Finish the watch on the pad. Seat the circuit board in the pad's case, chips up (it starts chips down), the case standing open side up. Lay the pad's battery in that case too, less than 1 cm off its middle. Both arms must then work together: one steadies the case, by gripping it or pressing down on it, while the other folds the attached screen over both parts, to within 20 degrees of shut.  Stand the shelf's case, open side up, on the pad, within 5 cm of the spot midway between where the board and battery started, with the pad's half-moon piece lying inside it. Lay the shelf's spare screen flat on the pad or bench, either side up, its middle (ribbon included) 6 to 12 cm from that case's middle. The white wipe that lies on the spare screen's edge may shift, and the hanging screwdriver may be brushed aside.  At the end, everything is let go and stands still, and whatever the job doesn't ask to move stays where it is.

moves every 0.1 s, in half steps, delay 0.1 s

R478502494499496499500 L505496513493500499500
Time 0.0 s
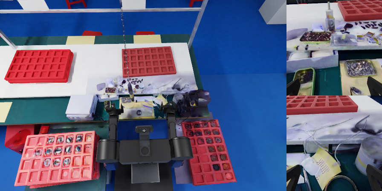C562 R564819401497534594600501503099e578820281 L449821396495535594600501505099e444820275

R458508484496490499500 L511496524484502499500
R428510475494482497500 L516480547482502499489
R412510469494480497500 L521476560477504498489
R392518459490476499493 L526476572473504497483
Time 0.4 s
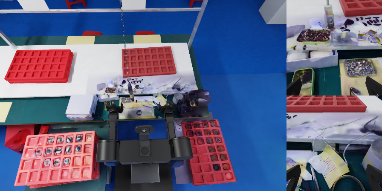C562 R556819400491535593599499510099e578820281 L449819401496546589600501504091e443820284

R377522454487472499493 L525482577469504499490
R373518455489470498492 L530486584472504499487
R373518455490470496500 L531492588477504498493
R375520454489470498495 L531508591483502498491
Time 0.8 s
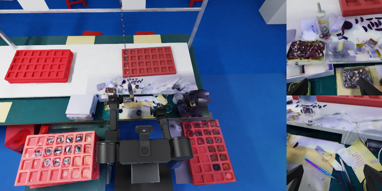C562 R537822394477541588596497526091e574821281 L452814413498561579600501502074e443817304

R375522454487470499500e482502511 L531516593487502499495
R376522455489472498494e484502518 L531526585489502501494
R375522459490470496500 L529526578492502500500
R376520464490470496494 L526526561494502500500
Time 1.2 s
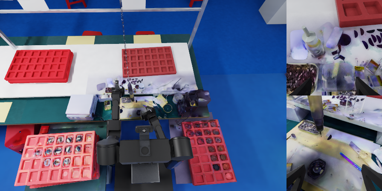C562 R511826384459549577588498548083e570821283 L455814433498566575600500502063e446811323

R374510469490470496500 L524522548494502500500
R385508472491474498495 L520518523494502500500
R401508475494478497500e477500546 L516514509
R424510480494482497500e491498546 L513510501e493496505
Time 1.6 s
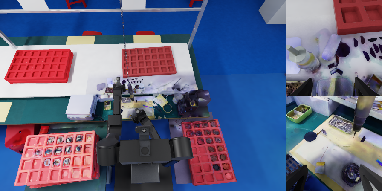C562 R490829378448555565578499563077e564822288 L457816440499567574600500502062e447807331

R436506485497482497500 L514510499e492496503
R471510493497492497500 L513508501
R486508495 L499506501
R491500498 L499504501
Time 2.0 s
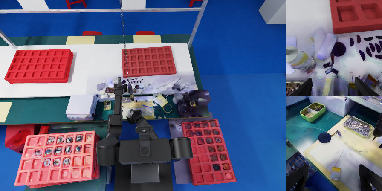C562 R481830376443557560572499569076e563822294 L460816440500568574600499501062e447807331

R491498498
R491498498
R490498499
R493498499
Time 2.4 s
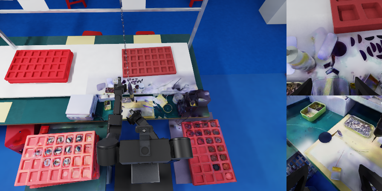C562 R481830375443557559572499569076e563822294 L459817441499568573600500501062e446806331

hold
hold
hold
Le472490504
Le444480511
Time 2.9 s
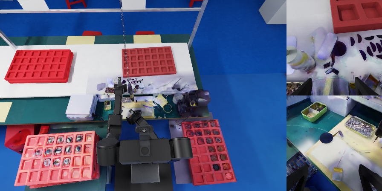C562 R480830375443557559572500570076e562822294 L460817441500568573600499502062e445806331

L494498500500502506500e430470515
Le431464516
L507500498e432458522
L506502497e429450525
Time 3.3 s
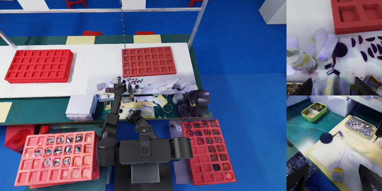C562 R480830375443557559572500570076e562822294 L459816441499568574600500501062e435801334

L494504495e426444525
L491504495e428438529
L498504493e434432532
L498506493e439428534
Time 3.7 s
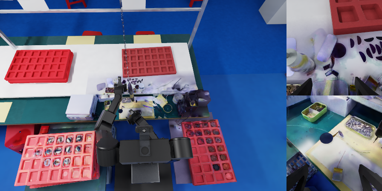C562 R480830375443557559572500570076e562822294 L460816441500568574600499501062e425793338

L494510492e445424534
L485512492e449420535
L485512492e456416536
L487510494e462412539
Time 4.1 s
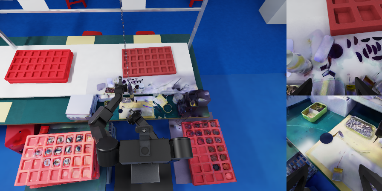C562 R480830375443557559572500570076e562822294 L461816441501567574600499499062e418783343

L487510494e471412538
L483512492497496503500e476410538
L480512492497494503500e482408538
L480510492497496503500e489412536
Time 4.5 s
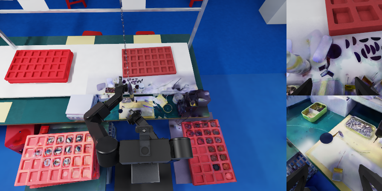C562 R480830375443557559572500570076e562822294 L462816441502567574600498499062e414771349

L484506494
L481506497
L486510495497494500500
L493508496
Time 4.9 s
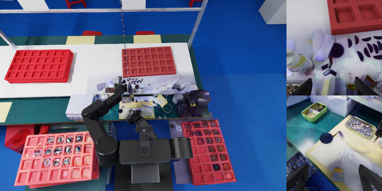C562 R480830375443557559572500570076e562822294 L461816441500567574600500499062e413763352

L494502500
L496502499
L494504497
L497504497
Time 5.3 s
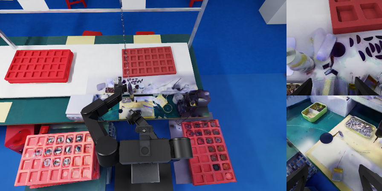C562 R480830375443557559572500570076e562822294 L460816441500568574600500500062e413761353

hold
hold
hold
hold
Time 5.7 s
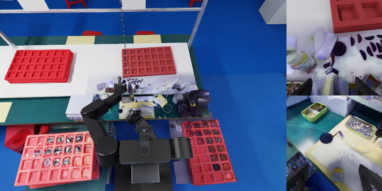C562 R480830375443557559572500570076e562822294 L459817441499568573600500501062e413761354

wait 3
R489508509 L498510509503494500490
R478516515 L495520517507488501490
R460528526500498497491 L487538523508480500482
R449536532500498497491e479492559 L489554527508474500488
R441544538500500497491e477488571 L484560521504476501487
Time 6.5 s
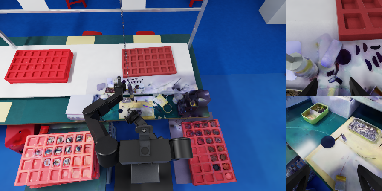C562 R474833379442557559572500570069e558821298 L458818445492562578600500510043e416763354

R439548537 L483552519504480501494
R442554531496498496492 L482536514501486501500
R442552531494498497495 L485530505497492500500
R459548527496500496495e477480558 L492522500
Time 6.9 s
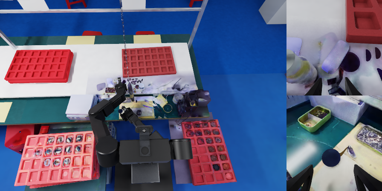C562 R462839386442556559571500570059e552818310 L456824448484559579598500520033e423769356

R473544524e487482550 L494518497
R491532510501496493500 L497516497
R506526503 L498514496
R506510500 L498514496
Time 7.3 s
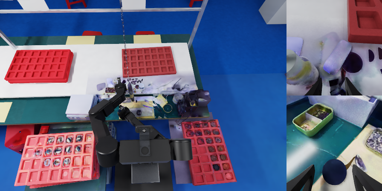C562 R457844390442558558571500571056e548815318 L455825449484559579598500520033e423769356

R507506501 L500514497
R507506501 L500512497
R507506501 L500506500
R506506500
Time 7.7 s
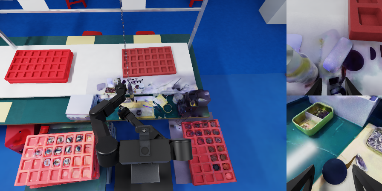C562 R457845390442558558571500571056e548815318 L455826448483560578598500521033e423770356

R506506500
R504506498
R504506498
R503504497
hold
Re517494523
Re528484550
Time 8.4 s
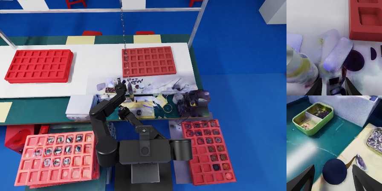C562 R457845390442558558571500571056e548815318 L455827448483560578598500521033e423770356

R503500503507496495500e537476569
R505494513e530472568
hold
R500504494
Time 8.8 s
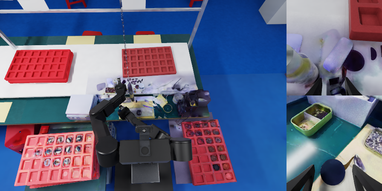C562 R457844391442557558571499571056e553812326 L455827448483560578598500521033e423770356

R506508497
R507508498
R506504503
R503498506
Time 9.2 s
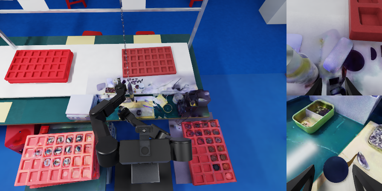C562 R457846390443558558571499571056e553812328 L455827448483560578598500521033e423770356

R500496503
hold
hold
hold
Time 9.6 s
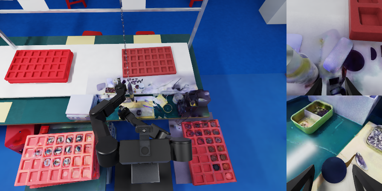C562 R457846390443558558571499571056e554811329 L455827448483560578598500521033e424770356

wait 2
R494504503 L499506501
R490510508499498501500 L499512504
R489514506 L497518503
R493522505 L496520502
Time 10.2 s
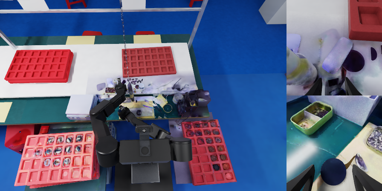C562 R457846391442557558571500571056e554811330 L455828449484560578598500521033e424770356

R491518498e494492513 L497516500
R490514496e495492514 L494514500
R491508498500494497500 L496512499
R497510497 L494512497
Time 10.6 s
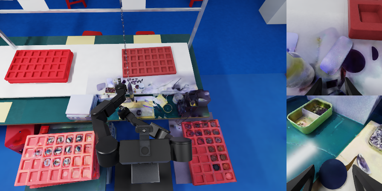C562 R456849392441557558570500571056e553809332 L456829450484559579598499520033e425771356

R499506499500500497495 L494510495499500501495
R499504499501500499495 L494510495499500501495
R497504497500500500490 L494510495499500501490
R498506496499500499490 L496510496499500501490
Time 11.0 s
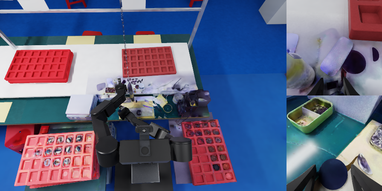C562 R456849392441557557570500571050e553809332 L455829450483559579598499521027e426771356

R498506496499500499490 L497508494499502501490
R497504497500500500491 L498508496497502500490
R498504496500500500492 L500508494497500500491
R500506497499500499493 L500508494499500501493
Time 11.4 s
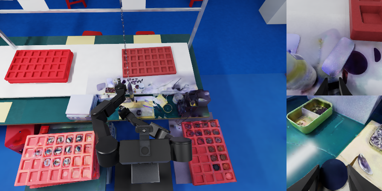C562 R456849392441557558570500571041e553809332 L455829450483558579598500521016e425771356

R500506497499500499495 L501506496500500500495
R500504497499500499505 L501508496499500501495
R500494497 L504502496497500500505
R500482497 L506496497
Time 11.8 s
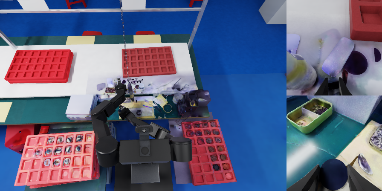C562 R456849392441557558570500571041e553809332 L455829450483558580598500521015e425771356

R499462499 L510482498
R496444502 L515470498
R496442502505498507500 L515452498
R497444506506498505500 L520436499504506501500
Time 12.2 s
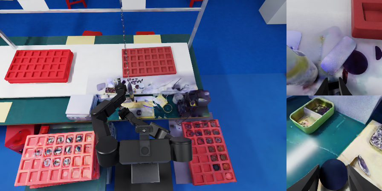C562 R456846390443560556570501571041e553809333 L455829448482561577597500523016e425771356

R505462510506500503500e514490521 L513428504508506500500
R505470513507500504500e512488522 L502428507508504500500
R502478510504498504500 L503450506
R503480508 L506464508506504500500
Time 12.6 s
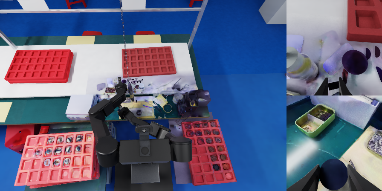C562 R456843390443560556570500572041e554808335 L456822447483562577598500522016e423768356

R502482507 L507474507
R503482508 L506476505
R502484507 L506476505
R502488507 L505474507
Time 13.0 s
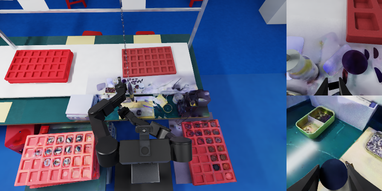C562 R456841391442559556570500572041e555808335 L457821447484561577598499521016e422767356

R500494503 L502478507
L499486504
hold
hold
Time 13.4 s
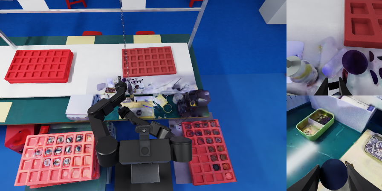C562 R456840391441558556570500572041e556808335 L457819448485560579598499520016e421766356

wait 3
R521500489499502501500 L500502473
R540498480496502502500 L502502448500504500500
R569500463487504505500 L507506412499510499500
R584504452479506511500 L507516382497512500500
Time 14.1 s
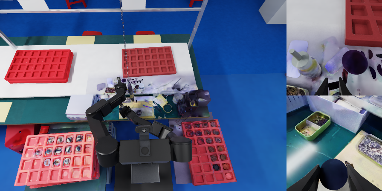C562 R461837391441557557570501571041e561808334 L456816443484559579598500520016e417766353

R582500448470508518500 L497518373497514497500
R577494457464512522500 L483514379497512497500
R557482470463514529500 L449516389499506499500
R544484475462514530500 L431520394
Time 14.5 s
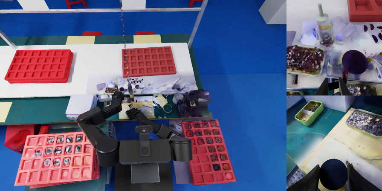C562 R475837384438561549573520566041e574811327 L453818423487560579599501515016e405768343

R540494482459514527500 L428534397
R538496485458516529500 L435536405
R534498493459516530500 L466556412
R531502490460516532500 L486574414
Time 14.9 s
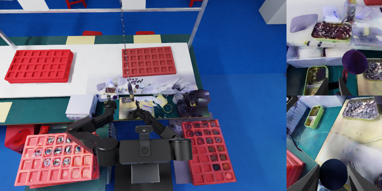C562 R483833382427558536568557546041e579814319 L437824402488558581599502514016e390769325

R528508493462516530500 L500588422494500495500
R524510492460516532500 L508588432496500496500
R520510493461516534500 L503580455
R515510495459516536500 L500576470
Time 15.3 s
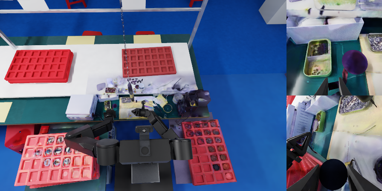C562 R488831382419551531558577525041e581816313 L436836390490558581599501512016e388775315

R512516492459514536500 L494560489
R513520495462516536500 L491550495496496499500
R514526496466514531500 L490536499
R511528494469512528500 L490530499496494502500
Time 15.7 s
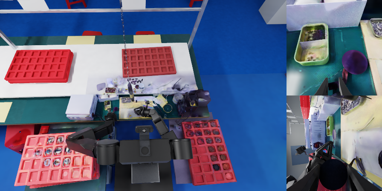C562 R492828384410533528534594498041e578818306 L437846386491559581599500511016e390779313

R511530497475508518500 L497522497
R511530497482506511500 L500518497
R507526495489502506500 L497516497497498500516
R506524497492500503500 L497516497497498500516
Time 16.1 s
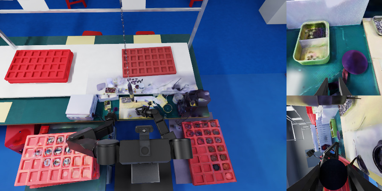C562 R495830386408526529523596486041e576819303 L437848386490559580599500512017e391780313

R500522494493500502500 L494516497497496500512
R500518494 L498512496
R497516492 L501506499
R498514493
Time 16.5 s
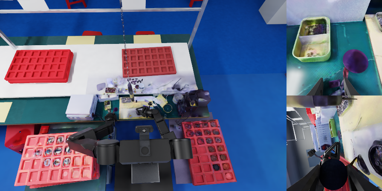C562 R496832386408525528522596485041e576819303 L437849386489560579599501513030e392781313

R498514493 L500492500500502500500
R498514493 L503482497
R497510494 L520468493503514500500
R495506493 L541460491503526497500
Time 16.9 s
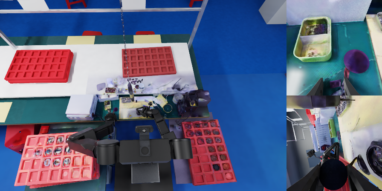C562 R496832386408526529522596484041e576819303 L437849385490560579599501512030e391781313

R495506493 L563462487504540498509
R495506493 L577468486506550500509
R498504496 L590480479501554499510
L587482476503556500506
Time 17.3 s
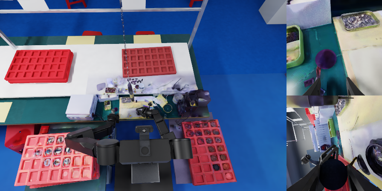C562 R496833385408526528521596483041e576819303 L448845383509559580599500489037e389777315

L583480480504556501509
L581482482503554500507
L578486482503552500509
L574488484504550501506
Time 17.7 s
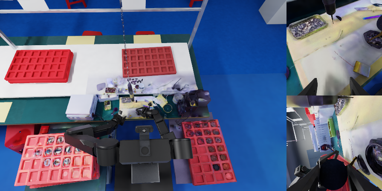C562 R496833385408526528521596483041e576819302 L469843378545557569585498447048e390772321

L553494492503538503507
L545496498503530503500
L523496502503516503500
L504498504
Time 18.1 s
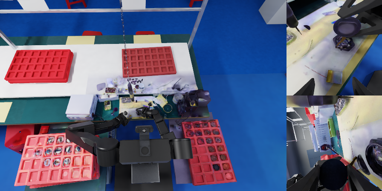C562 R496833385408525528521596483041e576819302 L480841375561556556569499427055e392770326

L496500502
hold
hold
hold
L497498503
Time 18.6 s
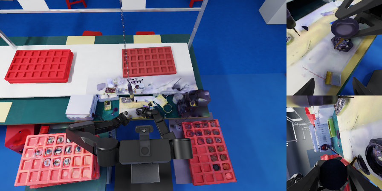C562 R496833385408526528521596483041e576819302 L480842375561557556568499427055e392770327

L497498503
hold
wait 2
R504504501
R509508505
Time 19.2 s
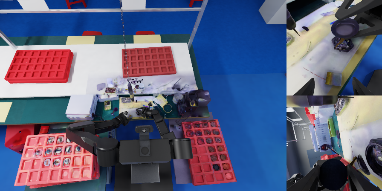C562 R496833385408525528521596483041e576819302 L480841375561557556568500427055e392770327

R516516512
R525522517
R529518524
R535514527
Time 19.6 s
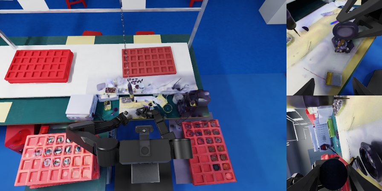C562 R497835385407524528520596483041e576819302 L480841375561557556568500427055e392770327

R538510532 L503508503
R540506536 L509516505
R534504537 L513528509500500500496
R531508531 L522534506
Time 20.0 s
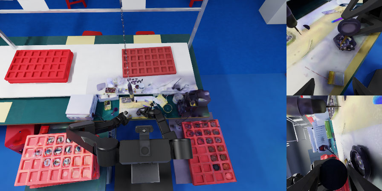C562 R501838387407525527520596482041e578819303 L479843376560557556568500427055e392770327

R528508528 L516534503
R525508526 L508532500
R524504524 L504528493
R522502523 L505522488
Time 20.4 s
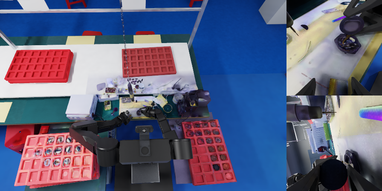C562 R503841389407525527520596482041e579818305 L482847379560557557568501427052e396773330

R521498522 L505514488
R517496520 L507510490
R515494519 L507508490499500499495
R515494519 L507508490499500499495
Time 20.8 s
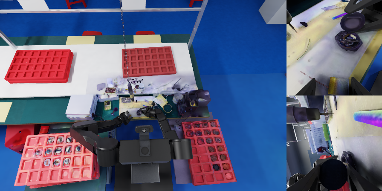C562 R504842390407525527520596481041e579818306 L482848379559557557568501427051e397774330

R515494519 L508508488497502497491
R515494519 L507504493499502499491
R512494514 L504504496497500500491
R505496507 L501504499500500500491
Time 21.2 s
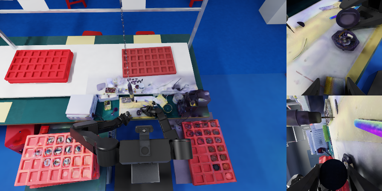C562 R505841392407525528521596482041e580818307 L483849378561556556568500426038e397774330

L501502499500500500491
L499502499499500501491
L497502500499500501491
L497502500499500501495
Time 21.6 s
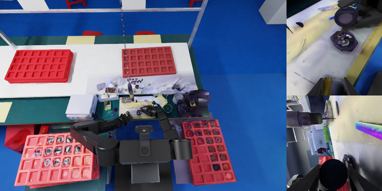C562 R506841392407525528521596483041e580818307 L483849378561556556568500426030e397775330

L497502500499498501495
L497492500499498501495
L497482500500500500505
L497466500
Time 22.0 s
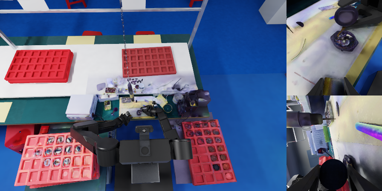C562 R506841392407525528521596483041e580818307 L483849378560557556568500427030e397774330

L500452500
L501446501
L502446507
L506460505
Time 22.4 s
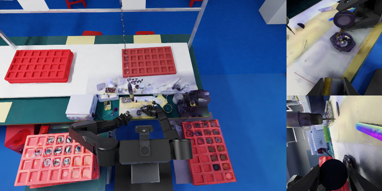C562 R506841392407525528521596483041e580818307 L482846377560558555568500426030e395773329

L503470506
L502476507
L502476507
L502476507
L502476507
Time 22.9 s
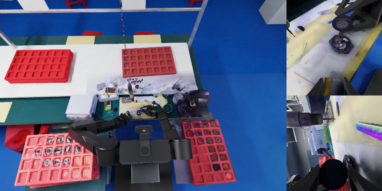C562 R506841392407525528521596483041e580818307 L483843377560558555567500426030e395772329

L500482506
L500492503
L501496501
hold
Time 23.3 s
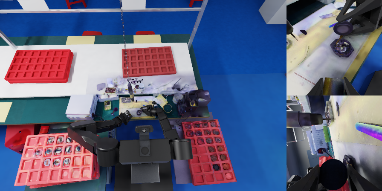C562 R506841392407525528521596483041e580818307 L483841377561557556567500426030e394771329

hold
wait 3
L507500504500512500500
L513500506501524499500
L510504525504536498500
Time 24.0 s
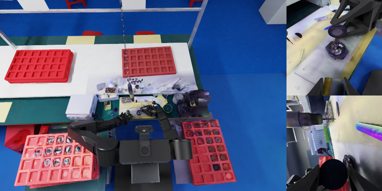C562 R506841392407525528521596483041e580818307 L485840376564556552564498423030e394770330

L503516532504544501500
L498520544507546504500
L506516546506550503500
L506522541504538504500
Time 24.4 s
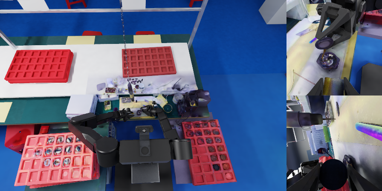C562 R506841392407525528521596483041e580818307 L490837379582550526531498405030e397764338

L503526541503526506500
L501528520500514506500
L501528517502504507500
L497520506
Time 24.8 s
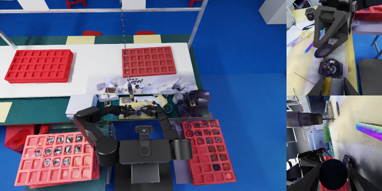C562 R506841392407525528521596483041e580818307 L492838384586550512514499401030e404761347

L496518504
L496516502
L496514502
L496514502
L496514502
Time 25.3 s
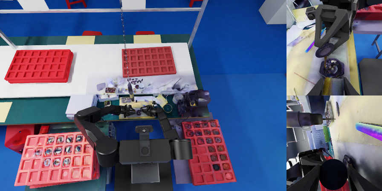C562 R506841392407525528521596483041e580818307 L492839384586550512514500401030e405762347

L499510501
L501506501
L500504500
hold
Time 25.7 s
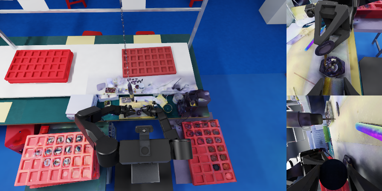C562 R506841392407525528521596483041e580818307 L492840384585551512514500401030e406762347

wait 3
L508504500
L517508502500500497500
L534510504
L543512506501500496500
L543516504
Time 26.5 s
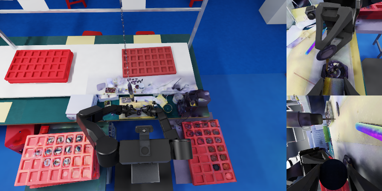C562 R506841392407525528521596483041e580818307 L495840386586550512514501401029e408763349

L535520500497500494500
L523518502
L513520501
L506516497
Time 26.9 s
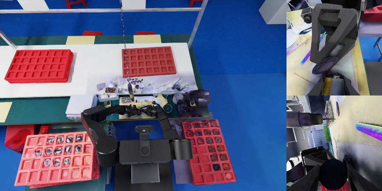C562 R506841392407525528521596483041e580818307 L502843387587548512513501401029e414766351

L503516494
L501510496
L503506497
L503504494500500500514
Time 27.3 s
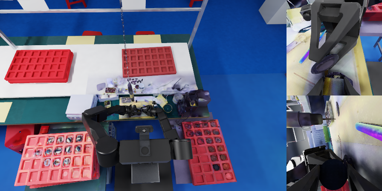C562 R506841392407525528521596483041e580818307 L502845387587548512514501401029e415768352

L504504493
L504504493
L505502491497500497492
L504502493499500499492
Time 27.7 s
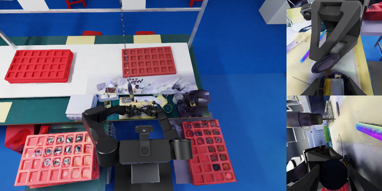C562 R506841392407525528521596483041e580818307 L502845388587548513514501401042e415768351

L503500497499500499494
L504498498
hold
hold
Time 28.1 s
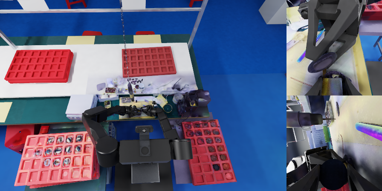C562 R506841392407525528521596483041e580818307 L502846387587548512514501401033e415768351

L499494501501500493500
L496490502502500489500
L487496505501498490517
L481498509501498493517
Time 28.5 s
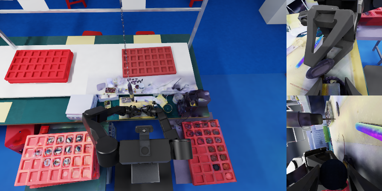C562 R506841392407525528521596483041e580818307 L504844386590542511512500401036e415769351

L479502511501498499525
L481504509501496501517
L483506506501496501513
L485510505501498501506
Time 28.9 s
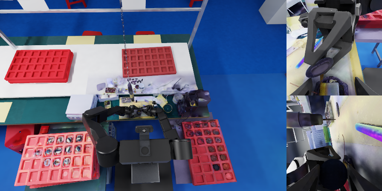C562 R506841392408526528521596483041e580817307 L503844386591540511512499401063e415769351

L487518505
L488524508
L487526505
L496522502
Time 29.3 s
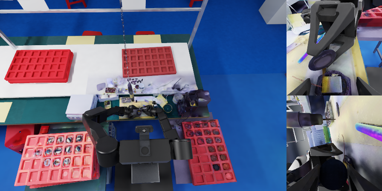C562 R506841392408526528521596483041e580817307 L501846386591540512513500401067e415770350

L499514501
L496510502
L493506502500498503495
L493506502500498503495
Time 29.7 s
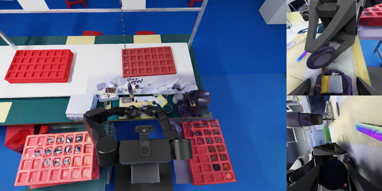C562 R506841392408526528521596483041e580817307 L502847387591539512513500401066e416771351

L494504500500500500492
L496504499500500500492
L496504502500500503492
L499502499500500500492
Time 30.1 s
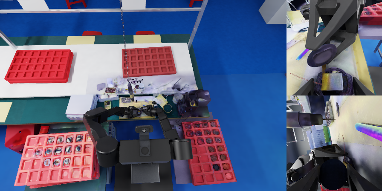C562 R506841392408526528521596483041e580817307 L501848387591540513514500401055e416771350

L500498500500500500492
L500500500500500500495
L500498500500500500495
L500500500500500500506
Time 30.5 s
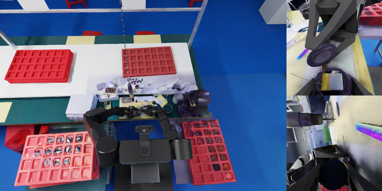C562 R506841392408526528521596483041e580817307 L501848387591540513514500401053e416771350

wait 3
R499500499505500494500
R497500497511500485500
R495500493519500476500
R489494488524498471500
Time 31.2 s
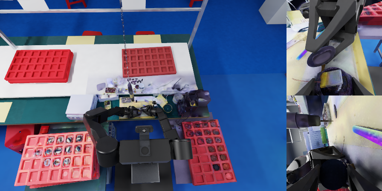C562 R506842393410531530528595486041e581817307 L501848387591540513514500401053e416771350

R488492486525498469500
R491492486528498469500
R491494486528498469500
R491494486527498470500
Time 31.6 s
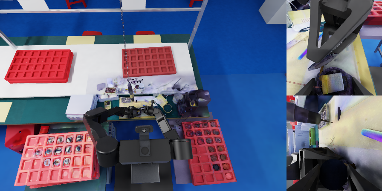C562 R504842392418545536549587503041e582817308 L501848387591540513514501401053e416771350

R492496485525500469500
R491496486525500469500
R491498486524498473500
R492498488523498475500
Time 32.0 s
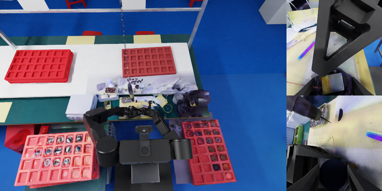C562 R503842391430556545568571517041e583817308 L501848387591540513514501401053e416771350

R494500489522500476500
R494500489519500479500
R494500489516498482500
R494500489516498482500
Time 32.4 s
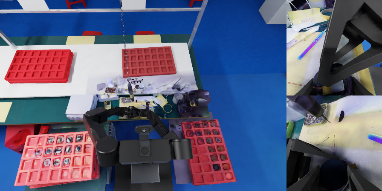C562 R502843390440560553579555526041e583816309 L501848387591540513514501401053e416771350

R497498492513500485500
R497498492509500490500
R498498493505500494500
R498498493
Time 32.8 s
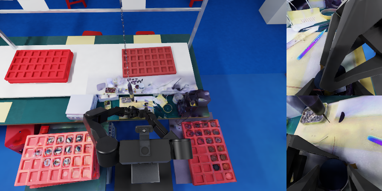C562 R501844390446562557584545530041e583816309 L501848387591540513514500401053e416771350

R498496496503500500514
R500496494503500500509
R498498493500498500505
R498500493
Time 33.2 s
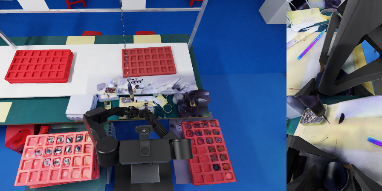C562 R501843390447561558584545530051e583816309 L501848387591540513514500401053e416771350

R500502494
R500502494
R503494494
R505486491
R505484494500500500495
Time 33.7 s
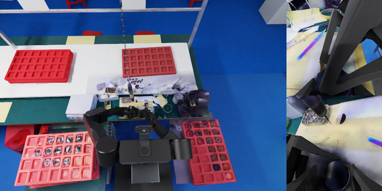C562 R502842389446561558584545531050e583816309 L501848387591540513514500401053e416771350

R506486497501500501495
R506500503500500500491
R509510505500500500491
R507516507499502499491
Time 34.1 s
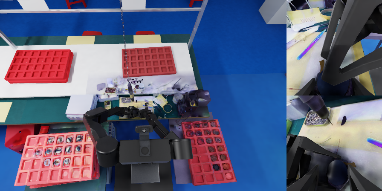C562 R502840389446560558584545532040e584816309 L501848387591540513514500401053e416771350

R509524505499502499491
R506528503499502499491
R506534500496502499491
R504532498496502499491
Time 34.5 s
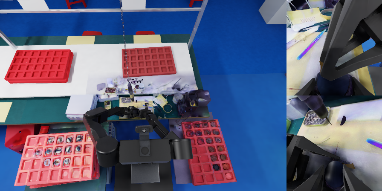C562 R502842389446559559584544532026e584816309 L501848387591540513514500401053e416771350

R504528498496502499491
R503518500496500499491
R501512499497500500492
R501506501497502500493
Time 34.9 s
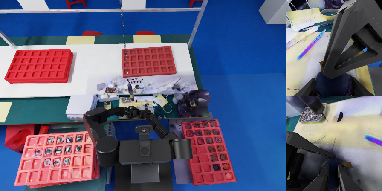C562 R502844389446560559584544532012e584816308 L501848387591540513514500401053e416771350

R503502500
R501496501
R500492503
R505486507 L500500500500500500518
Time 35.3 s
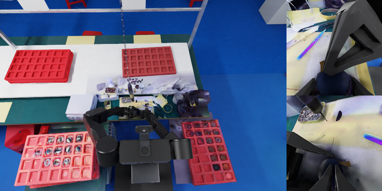C562 R503845389447561559584544531004e584816308 L501848387591540513514500401053e416771350

R509480511 L500500500500500500518
R517472523504500498500 L500500500500500500512
R523468534504500496500
R523470546511502488507 L493488499
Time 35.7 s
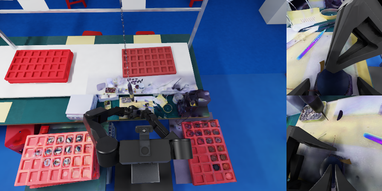C562 R504844388446563557584543532004e585816309 L501848387591540513514500401069e416771350

R517464561520502481507 L486476498
R506472562521500473514 L473458500500498500500
R497488557521498468511 L459442509500494500500
R494496554520498466515 L447432525500486503495
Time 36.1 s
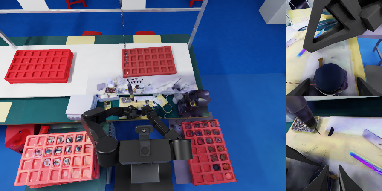C562 R508839397457562565590526535017e586814315 L498846385590542513515499401069e412769349

R493498553518498468510 L444430532499478504495
R487494545516498477510 L440428540499472507492
R485492538510498483505 L436430544498470509492
R487494523505498491500 L436432544499470510492
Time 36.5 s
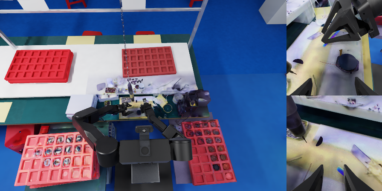C562 R509840405469562572593503538031e584811323 L484836392583549527532497405060e401760344

R490492517 L436432547499468510492
R489490512 L438434544498468509492
R489490512 L440434548499468510492
R489490512 L455440564499474507492
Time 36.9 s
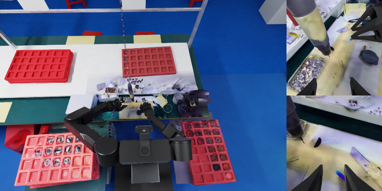C562 R509840406471562573593500538032e583810325 L469827401569558544555498416047e393753338

R491490510 L471446576500482506492
R495494506 L485460608500488506492
L496472632502492504495
L514480640503492506500
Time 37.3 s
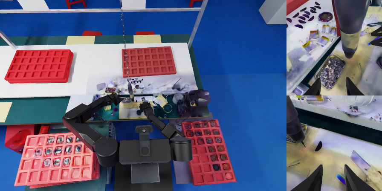C562 R508839407470561573593500538032e582810326 L464820415561563548563498422036e394748341

L518484632502492504500
L535492605501494501500
L547498586503492503500
L564502558
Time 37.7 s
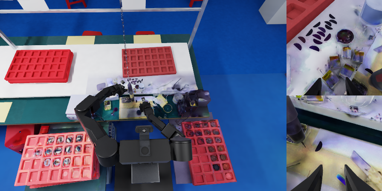C562 R507839407470561573593500538032e582810326 L470819433559564549564499423035e407749354

L576504544500498500500
L568504535500498500495
L555504531500498500495
L532504524
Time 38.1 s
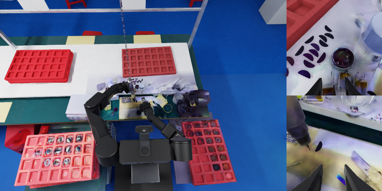C562 R507839407470561573593500538032e582810326 L486822441558565549564500423032e421752362

L514504521
L499500513
L496496510
L498496509
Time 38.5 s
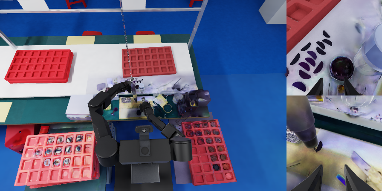C562 R507839407470561573593500538032e582810326 L489822444558565549564500423030e426752364

L498496509
L499496507
L502494504
L503496506
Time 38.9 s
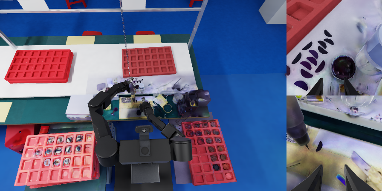C562 R507839407470561573593500538032e582810326 L488822444558565549565500424030e426752364

L503496503
hold
hold
hold
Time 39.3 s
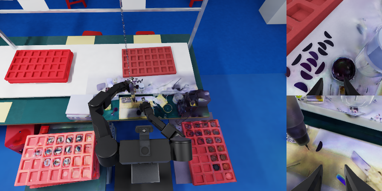C562 R507839407470561573593500538032e582810326 L489822445558565549565500424030e427752364

hold
L506504508499500501500
L513508515497502503500
L524518522499504504495
L527524524497504506495
L509530519499502507500
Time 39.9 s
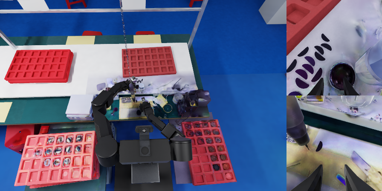C562 R507839407470561573593500538032e582810326 L492823446559566547563499422028e432753366

L495532514500498506500
L486530506
L486530501
L487526496497500506500
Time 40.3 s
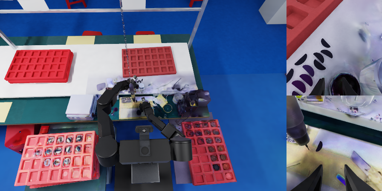C562 R507839407470561573593500538032e582810326 L494826450559566547563499422025e440754368

L501518493
L503512494500502503495
L500512494500502503495
L497512494499502504492
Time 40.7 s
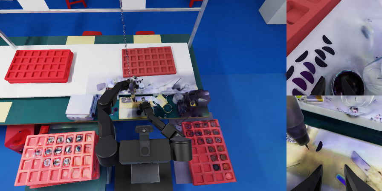C562 R507839407470561573593500538032e582810326 L494827450558566547563499422022e441755368

L495514493499502504492
L498510496500500503492
L498508496500500503494
L501504496500502500495
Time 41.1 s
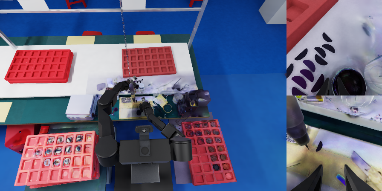C562 R507839407470561573593500538032e582810326 L494828450557567547563500422010e441755368

L500502497500502500495
L500502497499500501495
L501502499499500501495
hold
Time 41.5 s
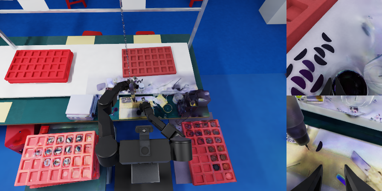C562 R507839407470561573593500538032e582810326 L494828449558567547563500422005e441755368

L500500500500500500506
L500492500
L499484499
L494466497
L490450496
L483446498
L485442505504500496500
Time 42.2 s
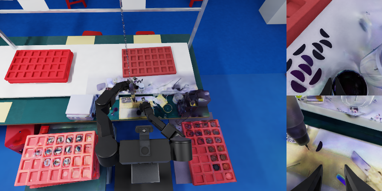C562 R507839407470561573593500538032e582810326 L492827447556570545562500422005e437754367

L497454506503500494500
L509468505503502494500
L510476507504500496500
L509476508
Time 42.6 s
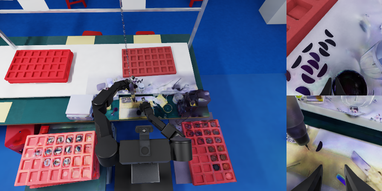C562 R507839407470561573593500538032e582810326 L489824447556570545562500422005e432752366

L509476505
L506478505
L500480508
L500488506
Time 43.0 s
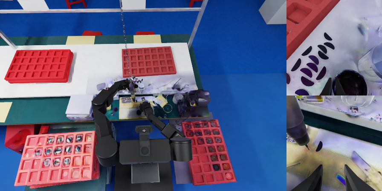C562 R507839407470561573593500538032e582810326 L490822447557569545562500422005e432751366

L500494503
hold
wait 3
L483498492
L465498482501500499500
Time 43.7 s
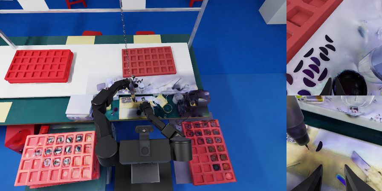C562 R507839407470561573593500538032e582810326 L490821448557568546562501422005e432751366

L435496471501500496500
L416498462
L411500452503502497500
L420498446
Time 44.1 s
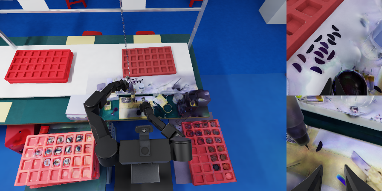C562 R507839407470561573593500538032e582810326 L479819444558566547563500423005e421749362

L438502425501502499500
L456508409501504496500
R499504504501508501500 L483518376500508494500
R498508509503514500500 L496526361498506496500
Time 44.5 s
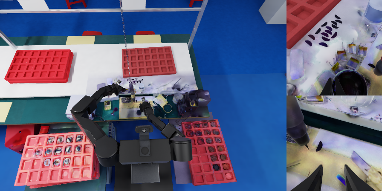C562 R507839407470561573593500538032e582810326 L463816433559563551564501423005e403746351

R488516513503522500500 L511534356497508497500
R488520516503528503500 L516546366496508499500
R482526516501528501500 L519570387493508502500
R484528518500526500500 L516596399489508506500
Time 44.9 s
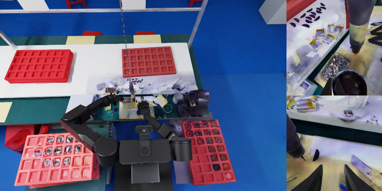C562 R505839411483558580598499522032e572812326 L461821409560561552564502423005e390748336

R478530515497518500500 L513604423488506508500
R473522518500512500500 L513600439490506508500
R471516520501508499500 L512584463495504506500
R468516517 L519574476494502503500
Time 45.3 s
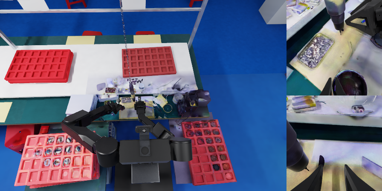C562 R500844414491557581599500511032e561812327 L462836396559566547562501421005e390754334

R475520513e477486522 L509562490
R486520509e485488522 L500552494497500506500
R495520506 L494542495497500506500
R496524499 L495536493
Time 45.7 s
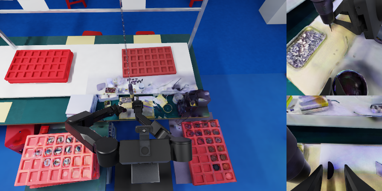C562 R496846417493557582600500508032e555810331 L465844395559566546562500421005e393759336

R493522496 L497530492
R496516496 L497526492
R500510497e505496507 L498524493497502503519
R500508497e506496508 L498522493497502503519
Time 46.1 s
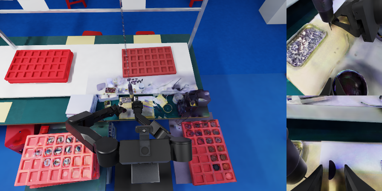C562 R495849417493557582600500508032e554810331 L465845395559566546562500421008e394760336

R501506499 L498522493497502503514
R507508498 L498522493
R506506500 L498518493
R506504500 L500510494
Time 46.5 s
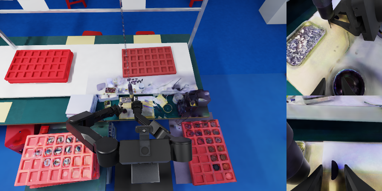C562 R494849417493557582600500509032e554810332 L464847395558567546561500421023e394760337

R506504500 L499504499
R506504500 L497492500
R506504500 L497482500
R506504500 L487464494501500499505
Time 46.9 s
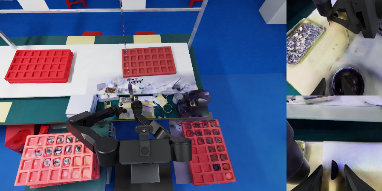C562 R494849417493557582600500509032e554810332 L464847394558568545561500421023e394761337

R506504500 L479452484503500497505
R506504500 L451438474504500496512
R506504500e511494512 L438434468504500496510
R506504500e512492514 L429436462505500494515
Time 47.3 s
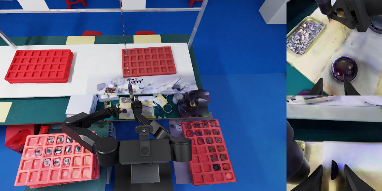C562 R494849417493557582600500509032e554809332 L458842390558568545561499421033e389756331

R504504498 L433438461505500494510
R504504498 L449450467504500496511
R503504500 L465456476506502497507
R500502500 L488470489506502497500
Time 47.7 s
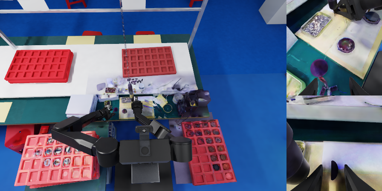C562 R494849417492557582600500509032e555808334 L444835382559566546562500422047e380747321

R501502499 L504476498
L510482501
L510484501
L509484502
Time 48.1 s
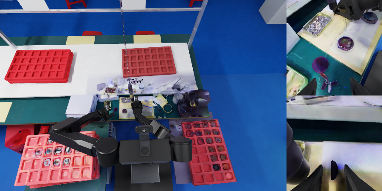C562 R494849417492557582600500509032e555808334 L442833382560565547562500421049e379746319

L508484500
L504486501
L500490503
L499494504
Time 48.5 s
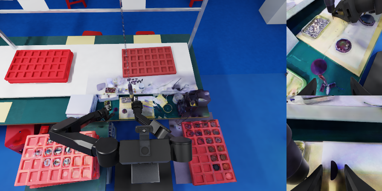C562 R494849417493556582600500509032e555808334 L444832381561564547561500421049e379745319

L500496503
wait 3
R500504500
R501504501
R500504500
R503504500
R501504499500498500495
R501504501500500500495
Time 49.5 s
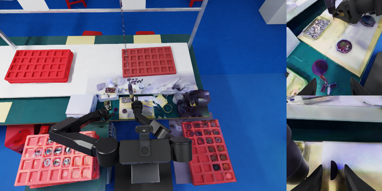C562 R494849417493556582600500509032e555808334 L444831382561564547561500421049e379745318

R503502503500500500495
R504502501500500500495
R503504500499500499495
R503502500499500499495
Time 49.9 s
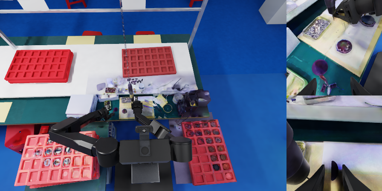C562 R494849417492556582600500510025e555808334 L444831382561564547561500421049e379745318

R504502501500500500495
R504502501500500500495
R503500503500502500495
R501500501500500500495
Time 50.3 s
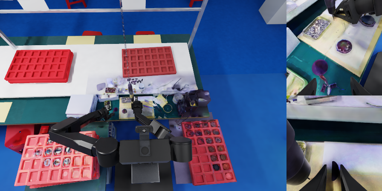C562 R494849417492556582599500510019e555808334 L444831382561564547561500421049e379745318

R501502499500500500495
R501502499500500500495
R501500501500502500495
R501500501500500500495
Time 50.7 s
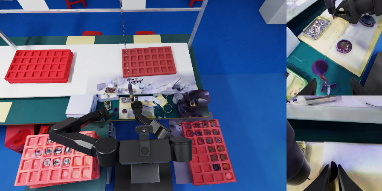C562 R494849417492556582599500510013e555808334 L444831382561564547561500421049e379745318

R500500500500500500495
R501502499499500499495
R501500499499502499495
R503500500500502500495
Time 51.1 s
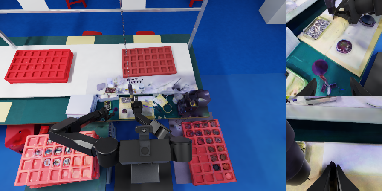C562 R494849418492556582600499510009e555808334 L444831382561564547561500421049e379745318

R496500499500498500509
R497492497
R500484497
R506470487
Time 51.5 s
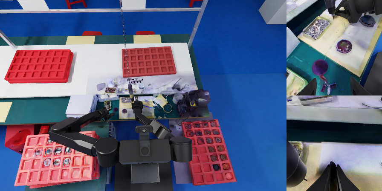C562 R495849418493557582600499509009e556808335 L444831382561564547561500421049e379745318

R510456480
R508450461506496505500e546504494
R492446444506490508500e546506488
R469452436502478507500
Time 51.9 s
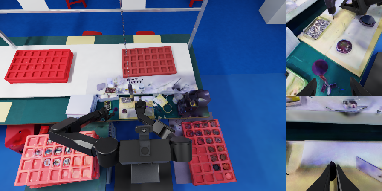C562 R504845414498559581600496506009e564808334 L444831382561564547561500421049e379745318

R459460438502474507500
R436466445500464506500
R424470447497458506500
R421472450499456504500
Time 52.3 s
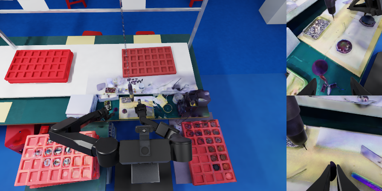C562 R500843404484561577597496523009e572808333 L444831382561564547561500421049e379745318

R423470454499456504500
R423470454499458504500
R423460463500458506500
R420458463500458506500
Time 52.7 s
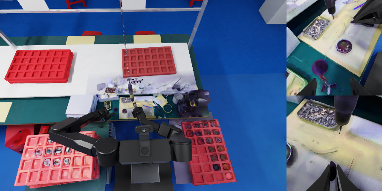C562 R489845395465566566587497549009e575807335 L444831382561564547561500421049e379745318

R425462464502458504500
R429468465500466506500
R435470471502474504500
R442474477503484506500
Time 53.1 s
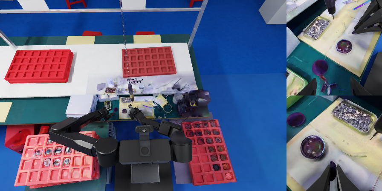C562 R480844388452569554574498568009e575804339 L444831382561564547561500421049e379745318

R445474480505490507500
R450474484503492508500
R457472485502492507500
R464472489503494506500
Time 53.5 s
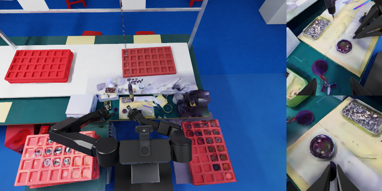C562 R477845386450569552571498570009e574804340 L444831382561564547561500421049e379745318

R463470490505494507500
R463470490503494508500
R463470490503494508500
R470472494503496506500
R481482497
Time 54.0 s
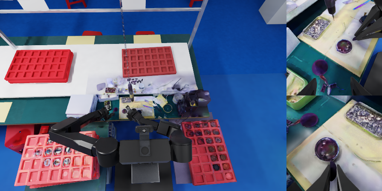C562 R475844386449569552570499571009e573804340 L444831382561564547561500421049e379745318

R490488499
R494492497
R497496497
R497496497
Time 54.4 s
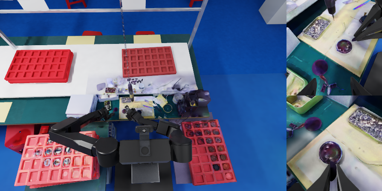C562 R473842386448568552570499572009e572804340 L444831382561564547561500421049e379745318

hold
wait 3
R491504510500498500500
R481506518
R473514532500498500500
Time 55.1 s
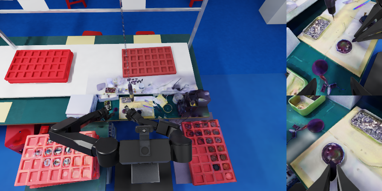C562 R471841385446567551568499573009e570803341 L444831382561564547561500421049e379745318

R474526538499496499500
R489534533
R498536526
R505534513
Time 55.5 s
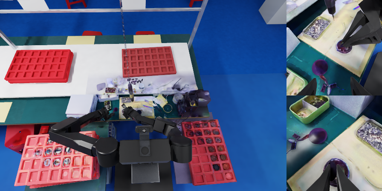C562 R465843390444566550566499575009e565802344 L444831382561564547561500421049e379745318

R506530505
R507520504
R507516501
R506514500496502499514
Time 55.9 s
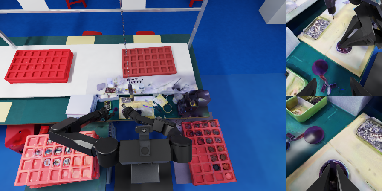C562 R465846391444566550566499575009e564802344 L444831382561564547561500421049e379745318

R506514500497502500509
R507512501499502499505
R508514500
R507510498
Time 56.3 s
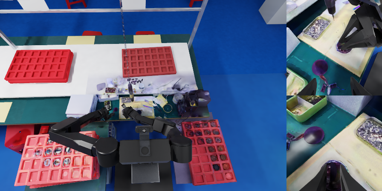C562 R465846391444566550566499575019e564802344 L444831382561564547561500421049e379745318

R506508500
R504494501
R504482501
R512464492
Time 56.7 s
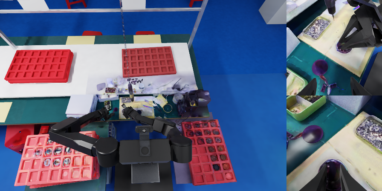C562 R465847391445567550566499575019e564802344 L444831382561564547561500421049e379745318

R519448485
R541444475503498503514
R561446472503500503514
R558454469503500503515
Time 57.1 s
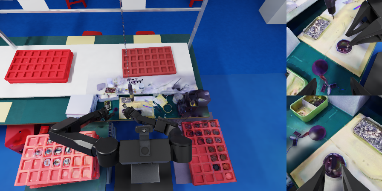C562 R470839388446568549567499575028e569801344 L444831382561564547561500421049e379745318

R545464468503498503508
R523482475500498503505
R513494485
R508502494
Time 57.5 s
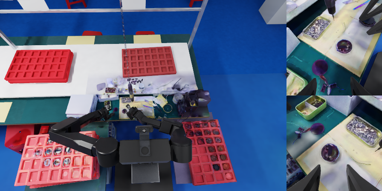C562 R476833384444566550566499575038e577801343 L444831382561564547561500421049e379745318

R510502495
R510504495
R510504495
R508504497
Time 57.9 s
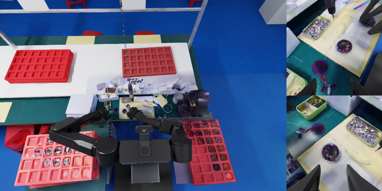C562 R476833384444566550566499575039e577801342 L444831382561564547561500421049e379745318

R507502498
hold
hold
hold
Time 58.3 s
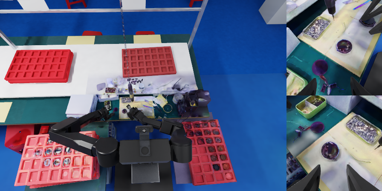C562 R477833384444566550566499575039e578801342 L444831382561564547561500421049e379745318

hold
R488508508501500501496
R474518514
R457532523502500504495
R441538530505500507495
R448540528502502504495
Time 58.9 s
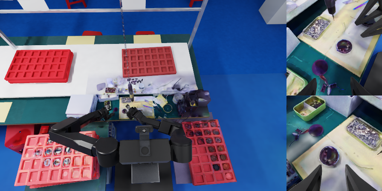C562 R473836387443563552566498575033e575802342 L444831382561564547561500421049e379745318

R460544526499502501495
R474532520500500500495
R484522515499502499495
R486506509500500500495
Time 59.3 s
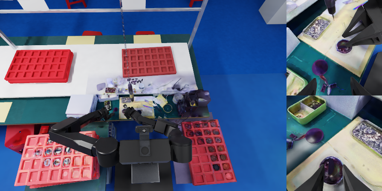C562 R467843390442562553566498575027e568803342 L444831382561564547561500421049e379745318

R485498505
R485494502
R485494502
R485492502
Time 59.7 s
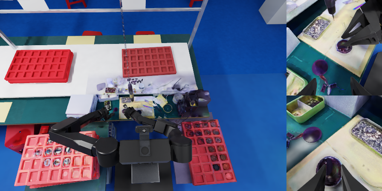C562 R467844391442562553567498575022e567803342 L444831382561564547561500421049e379745318

R489494501
R494498500
hold
hold
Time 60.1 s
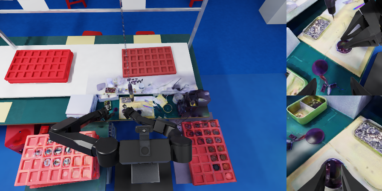C562 R466844391442562553567499575022e566803342 L444831382561564547561500421049e379745318

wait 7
R500504500
R499512499
R500522497
R501526496
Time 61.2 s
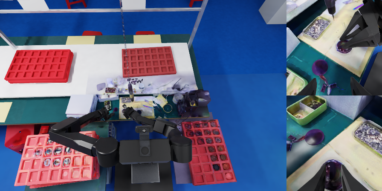C562 R465845391441561553566499575022e565803342 L444831382561564547561500421049e379745318

R502526491
R502526489
R499518489
R499514489
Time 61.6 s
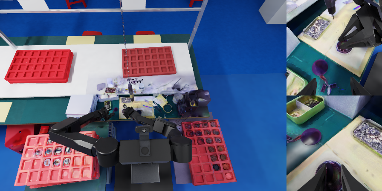C562 R466847392442561554567498574022e565803342 L444831382561564547561500421049e379745318

R499510489497500500495
R501510490497500500495
R501510490499500499495
R501510490499500499495
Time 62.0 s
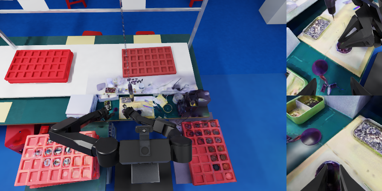C562 R465847393442561554567498574017e565803342 L444831382561564547561500421049e379745318

R501508490499500499495
R501506493499500499495
R500502497500500500495
R500500497500500500495
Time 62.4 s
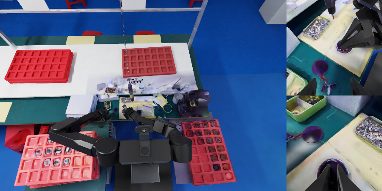C562 R465848391442561553567499574010e565803342 L444831382561564547561500421049e379745318

R500502497500500500495
R500500497500500500495
R500502497500500500495
R501500499500500500509
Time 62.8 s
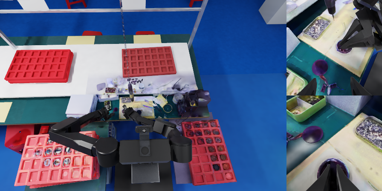C562 R465848391442561553567499574009e565803342 L444831382561564547561500421049e379745318

R504500496
R505498494
R511502494
R511500494
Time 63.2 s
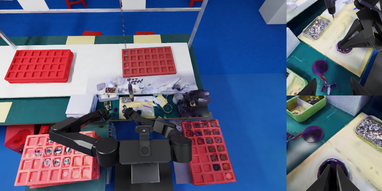C562 R465848391442561554567499574009e565804341 L444831382561564547561500421049e379745318

R514500499
R516500503
R516500506
R515500508501500499514
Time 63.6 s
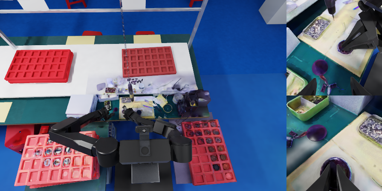C562 R465847389441561553567500575009e565804341 L444831382561564547561500421049e379745318

R515500508501500499510
R515502508501500499506
R513502509
R512502508
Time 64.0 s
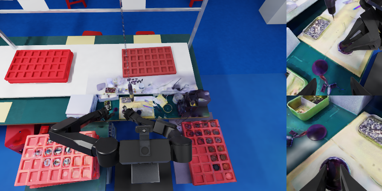C562 R466847389441561553566500575019e566804341 L444831382561564547561500421049e379745318

R509500508
R505488507
R503478506
R511464499
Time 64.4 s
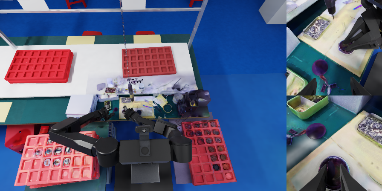C562 R467847389441562552566500575019e567804341 L444831382561564547561500421049e379745318

R518450495499500499500
R528434487499500499514
R533422481500498500514
R530426484501498501515
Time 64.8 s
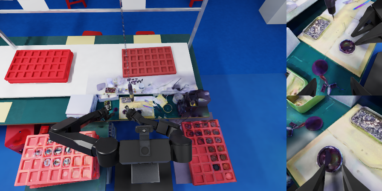C562 R473843385446568550567500574028e572803341 L444831382561564547561500421049e379745318

R525436490503498503507
R506454497
R495466506504498504500
R492478512
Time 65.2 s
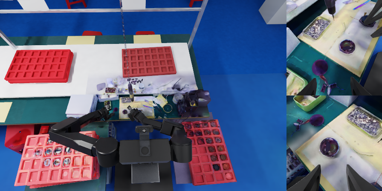C562 R479836382446569548567500575038e579802340 L444831382561564547561500421049e379745318

R492478512
R492478512
R492478512
R492482509
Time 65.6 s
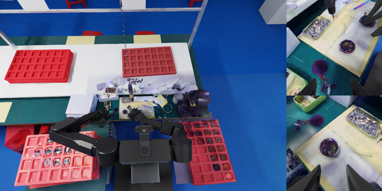C562 R479836382446569548566500575038e579802341 L444831382561564547561500421049e379745318

R493488505
R496494502
R496496502
R496496502
R496496499
R496498499
R496498499
hold
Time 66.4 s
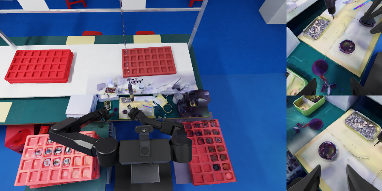C562 R478834383445568549567499575038e579801341 L444831382561564547561500421049e379745318

hold
hold
hold
hold
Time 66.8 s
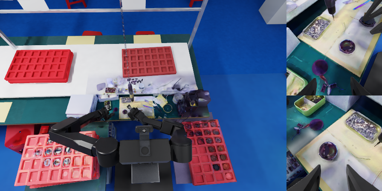C562 R478834383445568549567499575038e579801341 L444831382561564547561500421049e379745318

hold
hold
hold
hold
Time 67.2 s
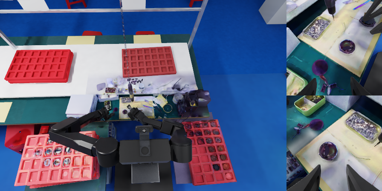C562 R478834383445568549566499575038e579801341 L444831382561564547561500421049e379745318

hold
hold
hold
hold
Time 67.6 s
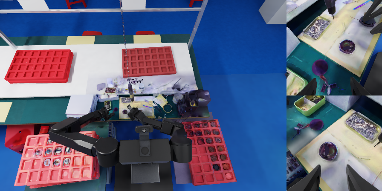C562 R478834383445568549566499575038e579801341 L444831382561564547561500421049e379745318

done
